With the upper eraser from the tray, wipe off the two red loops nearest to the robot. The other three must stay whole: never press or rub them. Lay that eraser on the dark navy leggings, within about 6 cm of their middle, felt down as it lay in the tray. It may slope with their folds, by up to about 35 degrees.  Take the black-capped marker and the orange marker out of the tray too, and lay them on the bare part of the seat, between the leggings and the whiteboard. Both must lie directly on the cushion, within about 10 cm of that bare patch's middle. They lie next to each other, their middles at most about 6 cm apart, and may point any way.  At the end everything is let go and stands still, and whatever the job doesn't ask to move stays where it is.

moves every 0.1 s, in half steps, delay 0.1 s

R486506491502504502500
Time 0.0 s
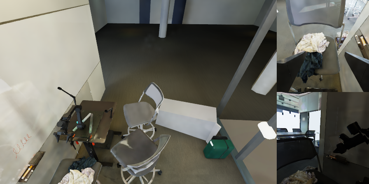C538 R308803427494562422400497505086

R449520469506514506500
R399540447511528513500
R351562436519538517500
R313584442525544519500
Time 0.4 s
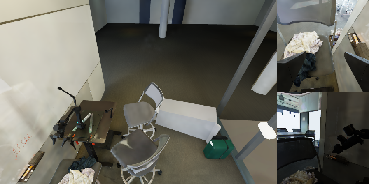C538 R285813417473568432404487525086

R294600459527546519500
R290604485527546517500
R309602508527540513500
R351586520522532507500
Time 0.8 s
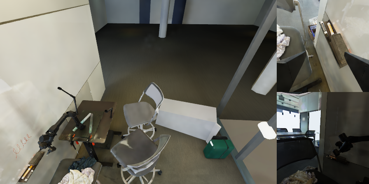C538 R249832415450574455416471546086

R409554517514518505500
R464522506506506502500
R492504500
hold
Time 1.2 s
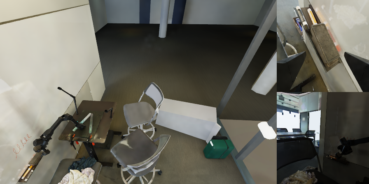C538 R237839417446576464420467550086

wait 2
R494510498502498500500
R486518493506496502500
R482524491508494504500
R484524491508492504500
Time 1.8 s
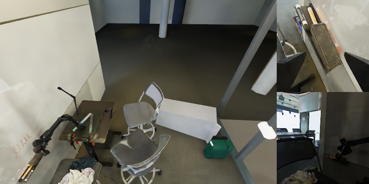C538 R235842416446576465419464547086

R488516495506494502500
R488516493506494502500
R484520493506494502500
R482524493508494502500
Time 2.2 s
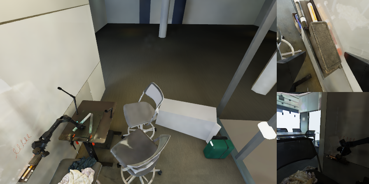C538 R232847414446577466418460541086

R484524493508494502500
R490514492506496502500
R492516494
R492518492
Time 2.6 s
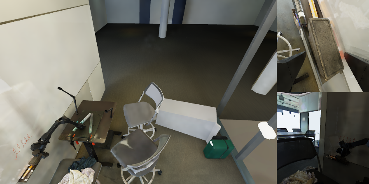C538 R230850413446577467417458538086

R494520494
R496516496
R496510496
R498510496
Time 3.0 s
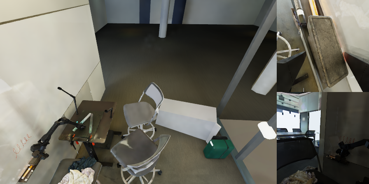C538 R229853412446578468417458538086

R504504496496500494495
R510498497493502488495
R516494495491504480489
R518490493489506475495
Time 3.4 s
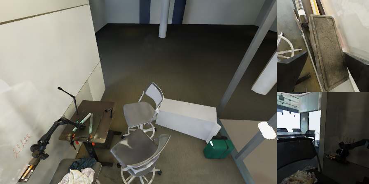C538 R231853411451580465415466540077

R520490493487508473488
R524494493485508471500
R522496493485508473491
R520496493487506475500
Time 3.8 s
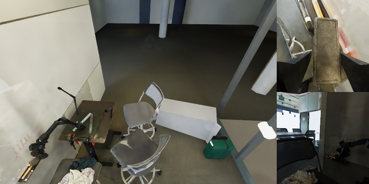C538 R236851410466585459413489548059

R510496497493504486500
R506498500494502492500
R506500500494502492495
R504500502496502494460
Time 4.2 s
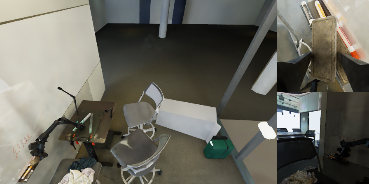C538 R237851409471585457413496550056

R502498500498500498460
R500500500500500500460
R500502500500500500460
R500500500500500500460
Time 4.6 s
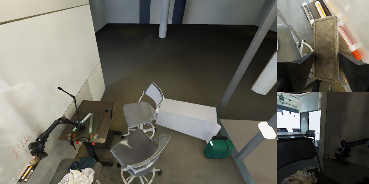C538 R237851409472585456414498550048

R500500500500500500460
R502490500
R506476500
R514474501
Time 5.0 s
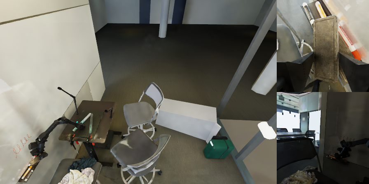C538 R238848409472585456413498550048

R520476501
R520478501
R514486499
R506494498
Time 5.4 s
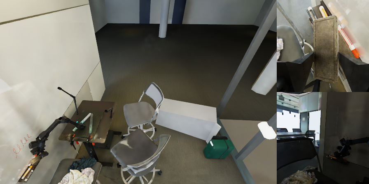C538 R241845409472585456413498550048

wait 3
R498498502
R496492504500496506490
R492482504499490516490
R484474505499486524490
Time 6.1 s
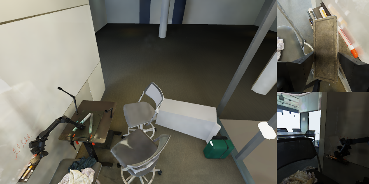C538 R240842410468583454412492547048

R480466507498484530490
R477458513498484536490
R475450517498482542490
R475442521500480548490
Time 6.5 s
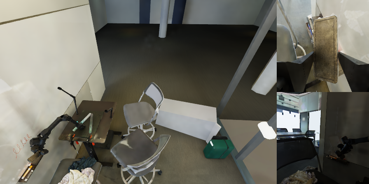C538 R236835412456574449411473537048

R475438527503480552490
R474434531505484554490
R476432535507486556490
R478428541509488559490
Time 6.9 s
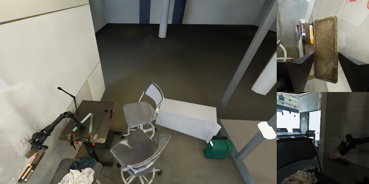C538 R230821417439556444423441526048

R484428545513492559490
R487428549513496559490
R491430554513498557490
R495436554515502553490
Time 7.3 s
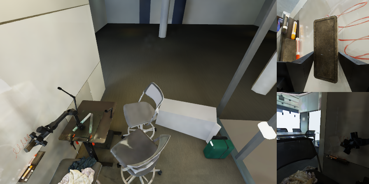C538 R227805429422529445457411515048

R499440556516506549490
R501446556516508545490
R505450552514508541490
R506458548514508535490
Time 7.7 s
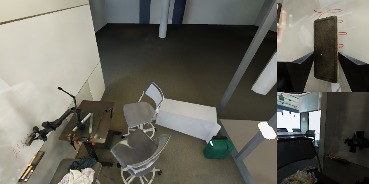C538 R227793439413509451486401506048

R506466542513510529490
R506474534511508523490
R507482524507506516490
R503492514503504510490
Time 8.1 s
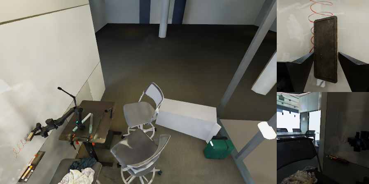C538 R228788446410500455500400500048

R502496506
hold
hold
hold
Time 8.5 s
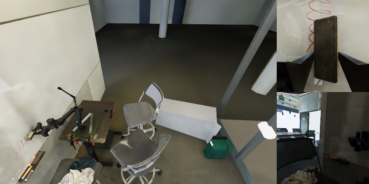C538 R228788446410498456502400500048

hold
R488502501
R476504505498500502490
R476506505
R480510501
R480510499
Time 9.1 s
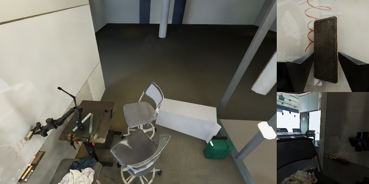C538 R224788446411496455503400502048

R480512501
R482510503
R484510509
R483508513
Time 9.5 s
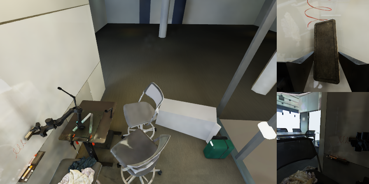C538 R223788446412496453504400502048

R487512519
R489516527
R490516534
R492514534
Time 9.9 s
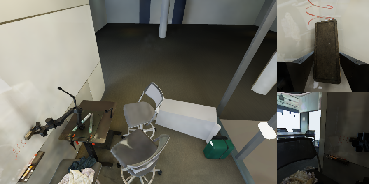C538 R222790449412496453503400502047

R494514534
R496512532
R496512530
R499508526
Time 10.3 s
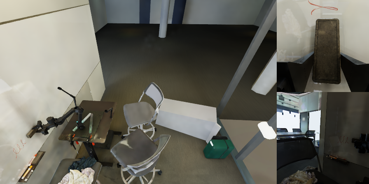C538 R221792456411497455503400502045

R499510526
R499510528
R499508526
R499508524
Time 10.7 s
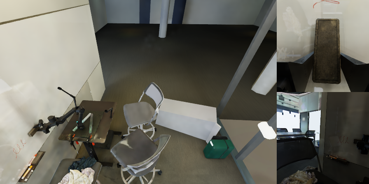C538 R221793461411497455503400502044

R499506516
R499508516
R499506520
R499506518
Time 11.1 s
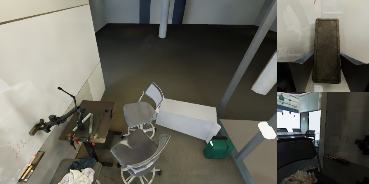C538 R221794464411497455503400502044

R503506512
R505504512
R507502512
R506502506
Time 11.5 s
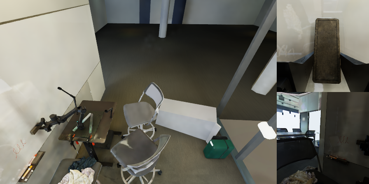C538 R222794467410497456503400502044

R508502502
R508498500
R510498501
R508498500
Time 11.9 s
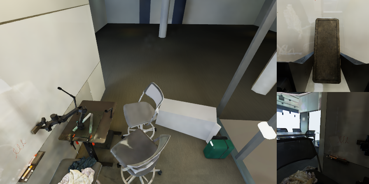C538 R223793468410497456503400502044

R508496500
R506498500
R512492499
R518486497
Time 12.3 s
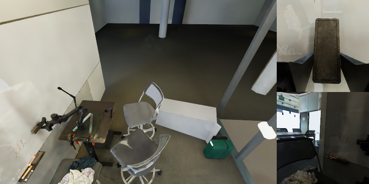C538 R225792468410497456503400501044

R514490499
R504498500
hold
hold
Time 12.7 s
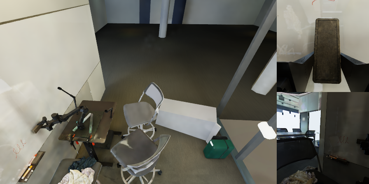C538 R227791468410497456503400502044

R502502498
hold
R500504494
R505510480496494494490
R510526462493490488490
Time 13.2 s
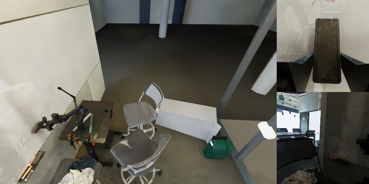C538 R227791466411497455502400502044

R517536443487484481490
R524548425483480475490
R535556412482478469490
R549568400482476465490
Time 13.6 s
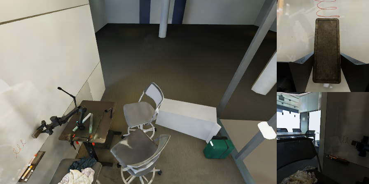C538 R232800451418506443484402512044

R564578393482474459490
R580584390482472455490
R596588391484472451490
R611594398489474449490
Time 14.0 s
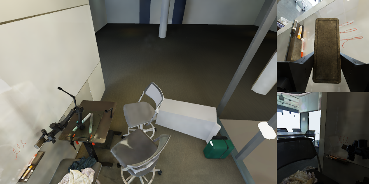C538 R249817429435521427453414518044

R627598404493476448490
R639600415497476446490
R648600431499478448490
R653600448503482450490
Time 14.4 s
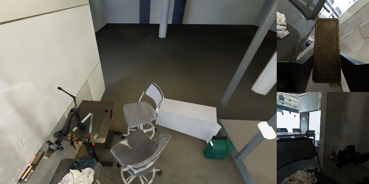C538 R276837412458538418422438510044

R654598464506484452490
R647594479510486454490
R642590495512488459490
R632582507514490463490
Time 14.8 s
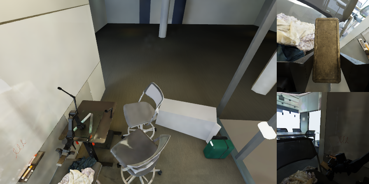C538 R307856407482553417406465498043

R619576516516492469490
R603566521515496475490
R587556522513496479490
R567544521509498482490
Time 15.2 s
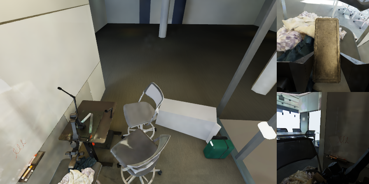C538 R330869411496563422402484492043

R547534518507498488490
R527520511504500494490
R510506505
hold
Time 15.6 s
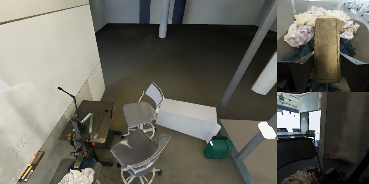C538 R336874413500565424401489491043

hold
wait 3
R498514500
R500524500
R500524502
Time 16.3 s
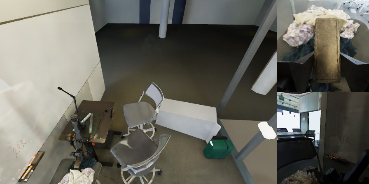C538 R336877413500565424401489491043

R500520502
R498518500
R500516500
R500512500
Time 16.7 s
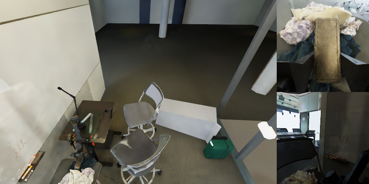C538 R336880413500565424401489491043

R500506502500498500523
R500502500500500500523
R500502500502500500521
R500498500
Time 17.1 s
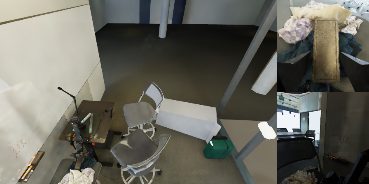C538 R336880413500566425401489491066

R500486500
R500474500
R500472500
R500470498
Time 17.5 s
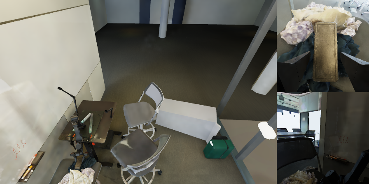C538 R336876413500566425401489491066

R500476498
R500478500500500500460
R500474498500500500460
R500470498500500500473
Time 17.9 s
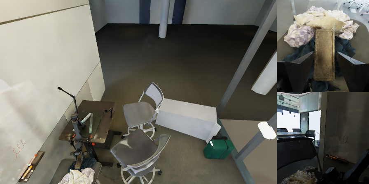C538 R336871413500566425401489491028

R498480498500500500495
R500492500500500500508
hold
hold
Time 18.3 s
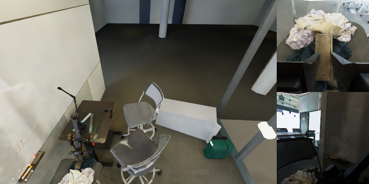C538 R336869413500566425401490491023

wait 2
R498500498
R493496486500500502500
R484492469500502504500
R472488455502506504500
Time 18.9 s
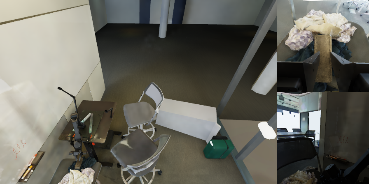C538 R334868409498566425401488492023

R461486444502508506500
R449482435502508506500
R438478427504508508500
R426476422506510508500
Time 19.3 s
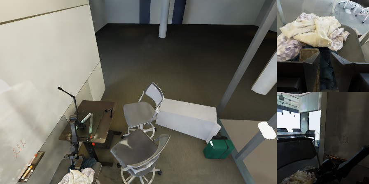C538 R324865397492567426401484497023

R414474422504512508500
R404474425504512508500
R391472430506512508500
R383472436506512508500
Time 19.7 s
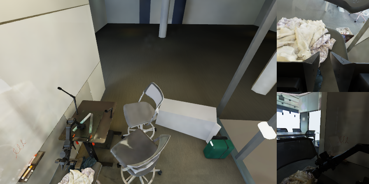C538 R305860382482568429402479505023

R375472444506512508500
R370474453508512508500
R368474465508512508500
R369476477506512508500
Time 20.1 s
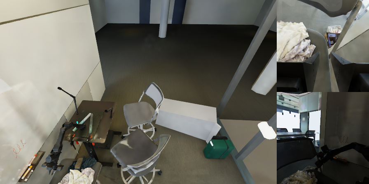C538 R279855372472570435405473512023

R372478487506510506500
R382480496506510506500
R392480502506510506500
R404486507506508504500
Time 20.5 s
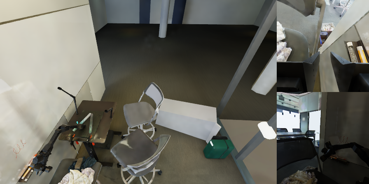C538 R254851371464571440407468518023

R417488512506506502500
R433492513504506502500
R453494512
R476496505
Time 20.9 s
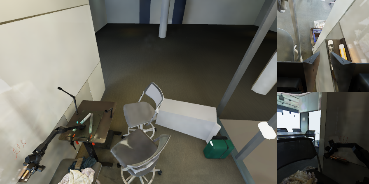C538 R240849373460572443408466521023

R492500502
hold
hold
hold
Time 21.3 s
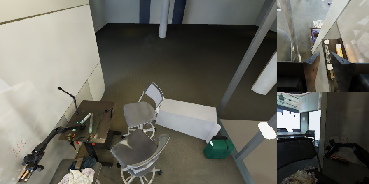C538 R239849373461572443408466521023

hold
R490508501
R484520499
R478522499502500502500
R478520499
R478518501
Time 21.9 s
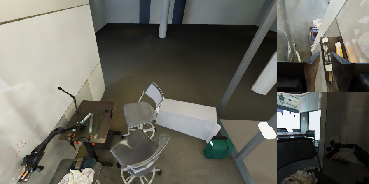C538 R235853373460573444408465520023

R484516501
R490516499
R492518500
R496518500
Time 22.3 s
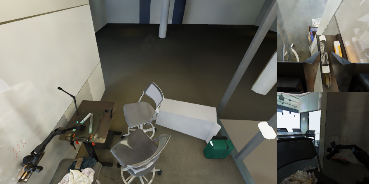C538 R233857374460572444408465520023

R496516500
R498510500
R496508500
R498510500
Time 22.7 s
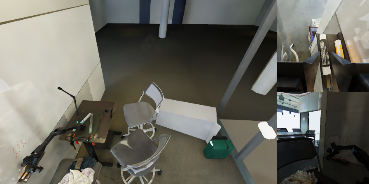C538 R232857373460572443408465520023

R498514502
R500514502500500500492
R502510500500500500492
R500510502502500500482
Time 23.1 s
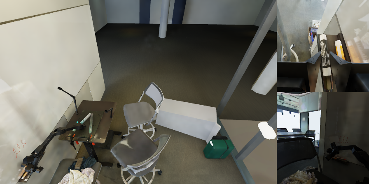C538 R232858373460571442408465520014

R498508502502500500484
R498510504502500498487
R498508504502502500488
R500508502502500500488
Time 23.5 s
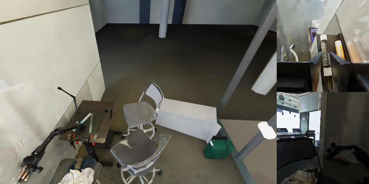C538 R232858373460571442408465520013

R504494500
R506480500
R508472500
R514472497
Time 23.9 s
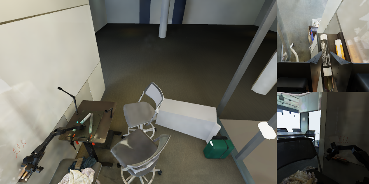C538 R233858374461573444408465519013

R518466495
R522466495
R522466497
R522468497
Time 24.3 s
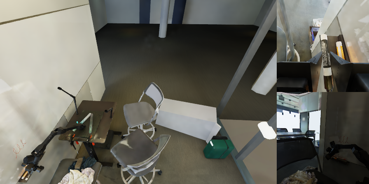C538 R237853374461573444408465519013

R522468497
R514474499
R506482498
R502488498
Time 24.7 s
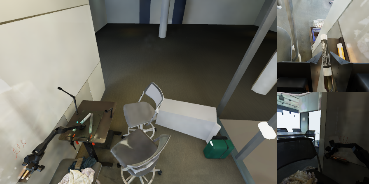C538 R240850373461573444408465519013

R500490498
R500490498
R502490496
R502492498
R500494498
hold
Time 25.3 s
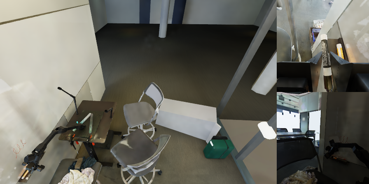C538 R240849373460572443408465519013

hold
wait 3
R502502500500502498490
R512512499498500496490
R526528497498498492490
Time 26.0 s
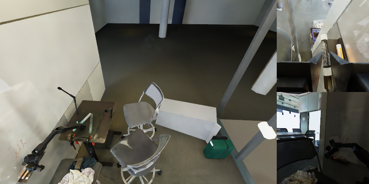C538 R240849373461572443408466520013

R540544498497496488490
R552554503497494484490
R562562507495494480490
R571568516495494478490
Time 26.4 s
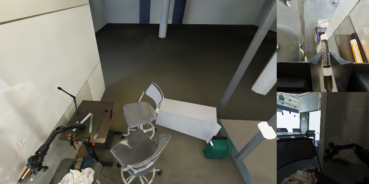C538 R250860374470575441405476518013

R579574524495494476490
R584574532497494476490
R586572540497494474490
R586568548499494474490
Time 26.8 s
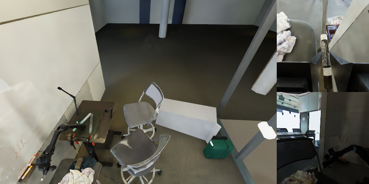C538 R267874380485577438401493515013

R585562554499494476490
R583556558499496478490
R575546560499496478490
R563538557501496480490
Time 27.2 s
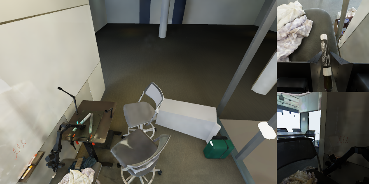C538 R283885392500578437401510512013

R551530551501496484490
R540520538501498490490
R525512523500500494490
R508504508
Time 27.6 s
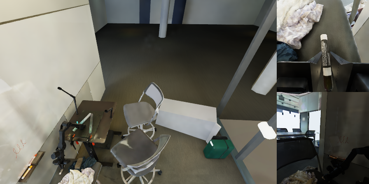C538 R291889400507578437402518511013

hold
hold
hold
hold
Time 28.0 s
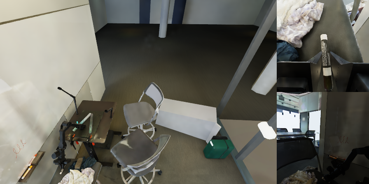C538 R291889400507578437402518511013

hold
R500508498
R500518500
R500516500
R500514500
R500514500
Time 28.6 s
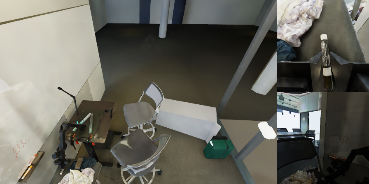C538 R291892400507577437402518511013

R500512500
R502508500
R502506502502498500516
R502504500502498500515
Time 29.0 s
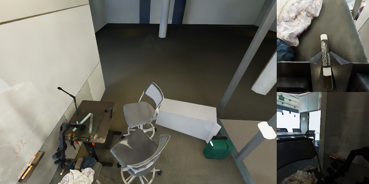C538 R291894400507578437402518511013

R500500500500500500514
hold
R498486500
R496476502
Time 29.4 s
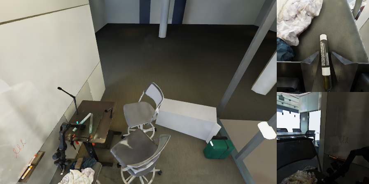C538 R291893400507578438402518511026

R496472500
R496474500
R496472500
R498480500
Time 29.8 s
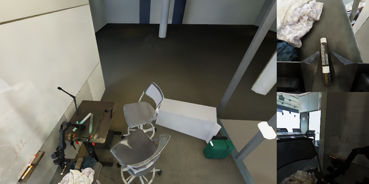C538 R290887400507578438402518511026

R500492498
hold
hold
R494496494500500502500
R481490483500500508500
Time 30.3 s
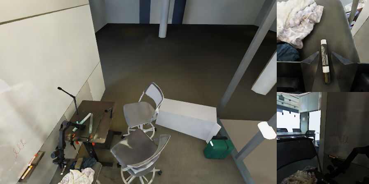C538 R290887400507578438402518511026

R460482468497500516500
R438470453497500526500
R421458444498502532500
R407448441500502538500
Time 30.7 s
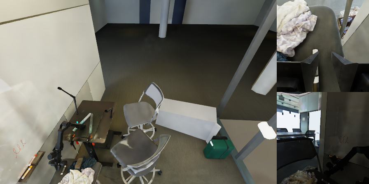C538 R279881391495577437401502511026

R399440443502502542500
R392430448506504544500
R394426459508504542500
R393422469508504542500
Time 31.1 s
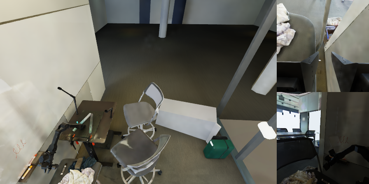C538 R258868381471574439405473512026

R399420477510504541500
R411426487512504537500
R422430496510506533500
R438446501511506527500
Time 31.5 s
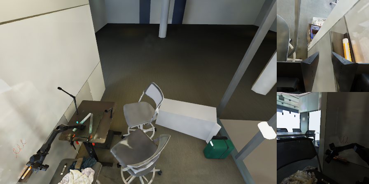C538 R239853377452568445415448511026

R456458504509504518500
R474474503505502510500
R492492502
R496500500
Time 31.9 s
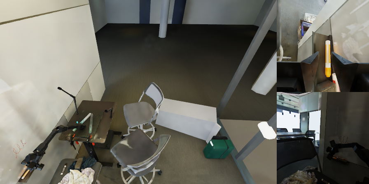C538 R233848378445566449420440510026

hold
hold
hold
hold
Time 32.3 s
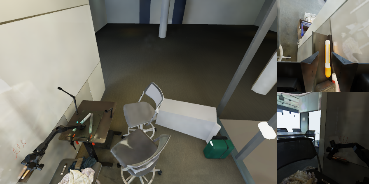C538 R233848378445566449420441509026

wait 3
R490508501502500508500
R484516501501500516500
R480520501503502518500
R478520501503502518500
R478518501501502518500
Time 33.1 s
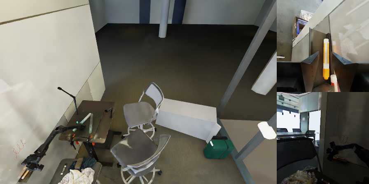C538 R229851378437560451427432509026

R478522501501502516500
R480520503501500510500
R484516503
R486512503
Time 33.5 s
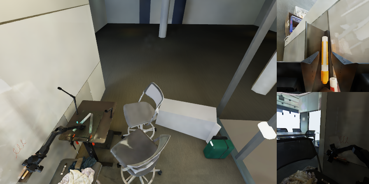C538 R224855378433555451433426509026

R488510501
R492506500
R494504500
R494508500500500500494
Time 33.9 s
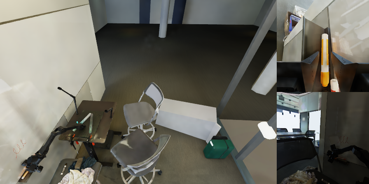C538 R223857378433555451433426509025

R492514502500500500494
R494512502500500498491
R498506500
R500502500500502500493
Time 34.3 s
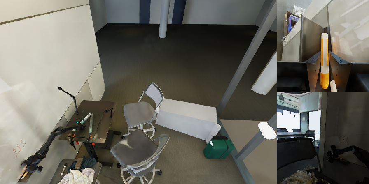C538 R222857378433555451433426509015

R500502500
R506500500500502492500
R516498499499502482500
R520500501497504476507
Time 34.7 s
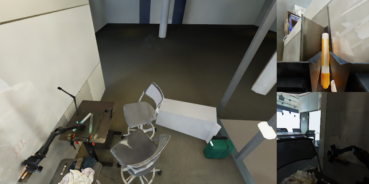C538 R223857379435559452430430510014

R522498501495504476500
R526500499497504476500
R524498499495504476500
R516502499497504480514
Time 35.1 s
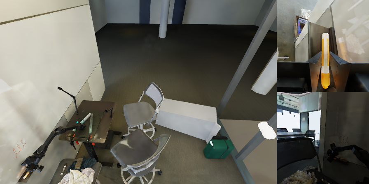C538 R228857378444568452419443514014

R504502500497504486509
R498504502498502492500
R498508502
R498506500
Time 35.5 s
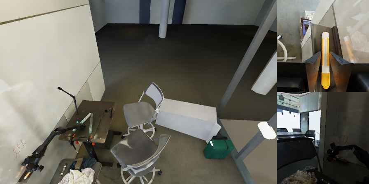C538 R229858378448570452416449516022

R498506500
R500506500500500500493
R500506500500500500493
R500506500502500500482
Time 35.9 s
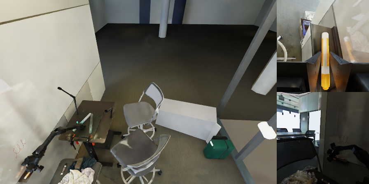C538 R229858378448570451416449516015

R500502502502500500484
R500502500500500500487
R498504502500500500488
R500502500500500500488
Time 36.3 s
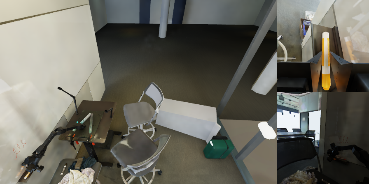C538 R229858378448570451416449516012

R506490500
R510482501
R512472499
R516468497498500496490
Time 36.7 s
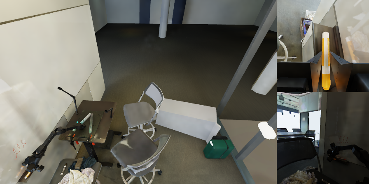C538 R231856378449571452415449515012

R518470497498500492490
R520474499497500490490
R522472499496500492490
R518476497496500494490
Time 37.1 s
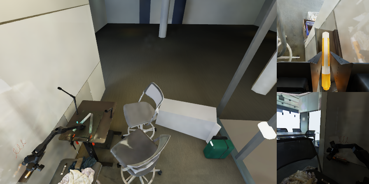C538 R235852378453574452412455516012

R520474497496498492490
R520474497497498490490
R520472499497500490490
R522470499496500492490
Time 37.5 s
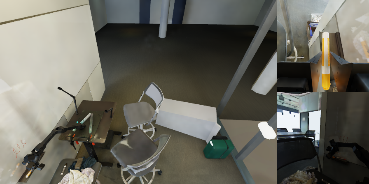C538 R238848378458576451410460516012

R518476499498500492490
R508484498
R502490498
R500496498
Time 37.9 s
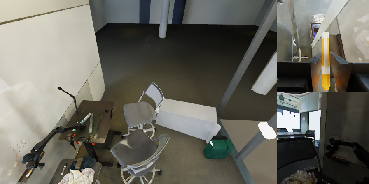C538 R241846378461577450408464516012

R498494500
R498496500
R500494498
R502496498
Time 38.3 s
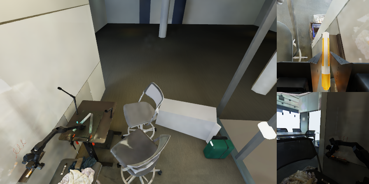C538 R240846378461577450408464516012

hold
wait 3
R500504502
R510514499498498498490
R520528497498498494490
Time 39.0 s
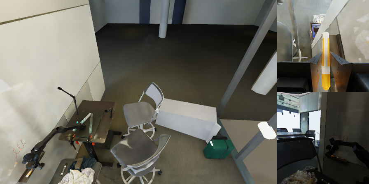C538 R241846378460577450408464517012

R530546498499496488490
R540558502497494486490
R550564507497494484490
R555572513497494482490
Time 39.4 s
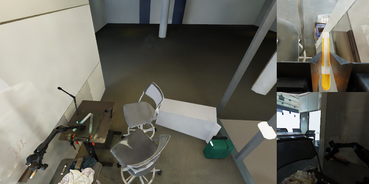C538 R248857378469579447405472515012

R561576519497494480490
R567578527497494480490
R572578536497494478490
R572572546497494478490
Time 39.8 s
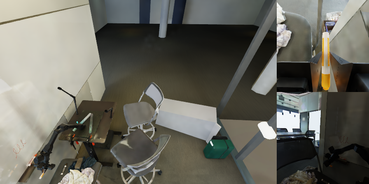C538 R262872384483581444402486511012

R573568552499494478490
R571560554499494480490
R563552553499494482490
R557544551501494484490
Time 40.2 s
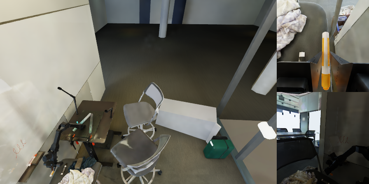C538 R278885396498582443400502507012

R546534544501496488490
R536524534501498490490
R521514521
R508506508
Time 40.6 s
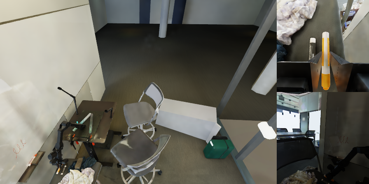C538 R284889401503583444400508506012

hold
hold
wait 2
R500510502
R500516498
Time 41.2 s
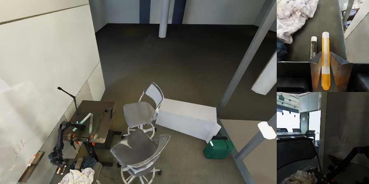C538 R284889401503582443400508506012

R502518500
R500516502
R500514502
R500514502
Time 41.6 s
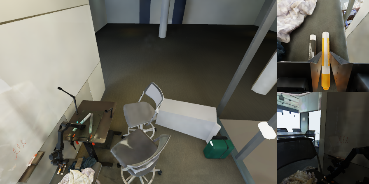C538 R284892402503582443400508506012

R500510500
R500506500500500500516
R500502500500500500516
R500500500500500500514
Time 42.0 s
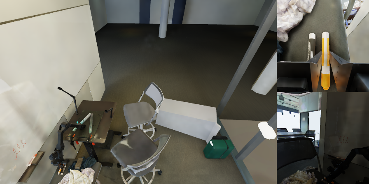C538 R284893401503582443400508506031

hold
R498488502
R496476502
R496472500
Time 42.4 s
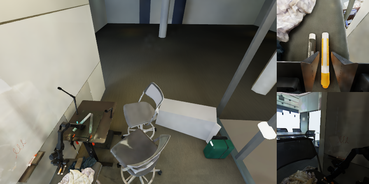C538 R284891402503582443400508506026

R496472500500500500540
R498472502500500500540
R498482500500500500540
R498494498500500500523
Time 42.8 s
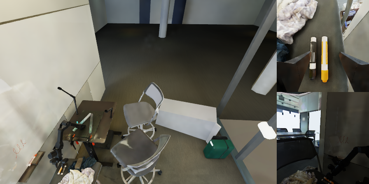C538 R283887402503582443400508506076

R500498498500500500509
hold
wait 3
R508490502
R522462509500502502500
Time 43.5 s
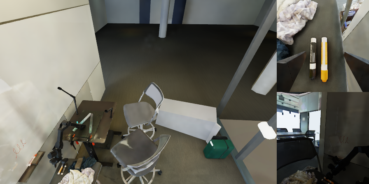C538 R283886402503582443400508506085

R543426518498504506500
R558402531497506510500
R564394545497506510500
R563400557497506510500
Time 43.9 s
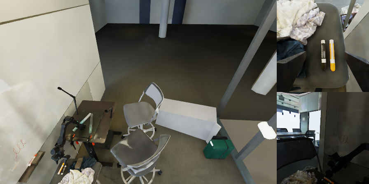C538 R294868407497581442400502508085

R555412561496506508500
R539434556496506506500
R524460537
R509486516
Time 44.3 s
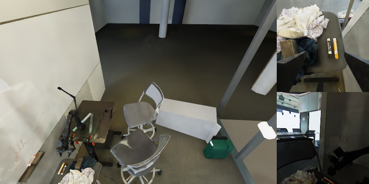C538 R303853417491579440401498512085

R500498502
hold
hold
hold
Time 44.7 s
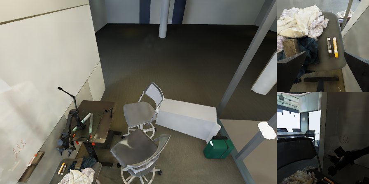C538 R303853418491579440401498512085

hold
hold
hold
hold
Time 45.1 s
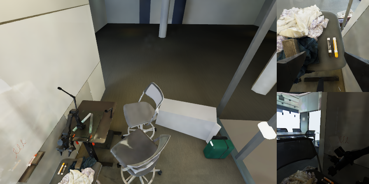C538 R303853418491580440401498512085

hold
hold
hold
hold
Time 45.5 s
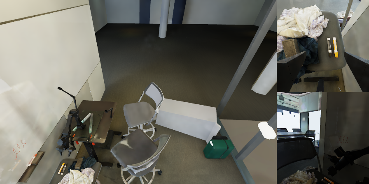C538 R303853418491580440401498512085

hold
hold
hold
hold
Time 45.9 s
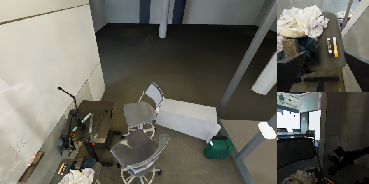C538 R303853418491580440401498512085

done
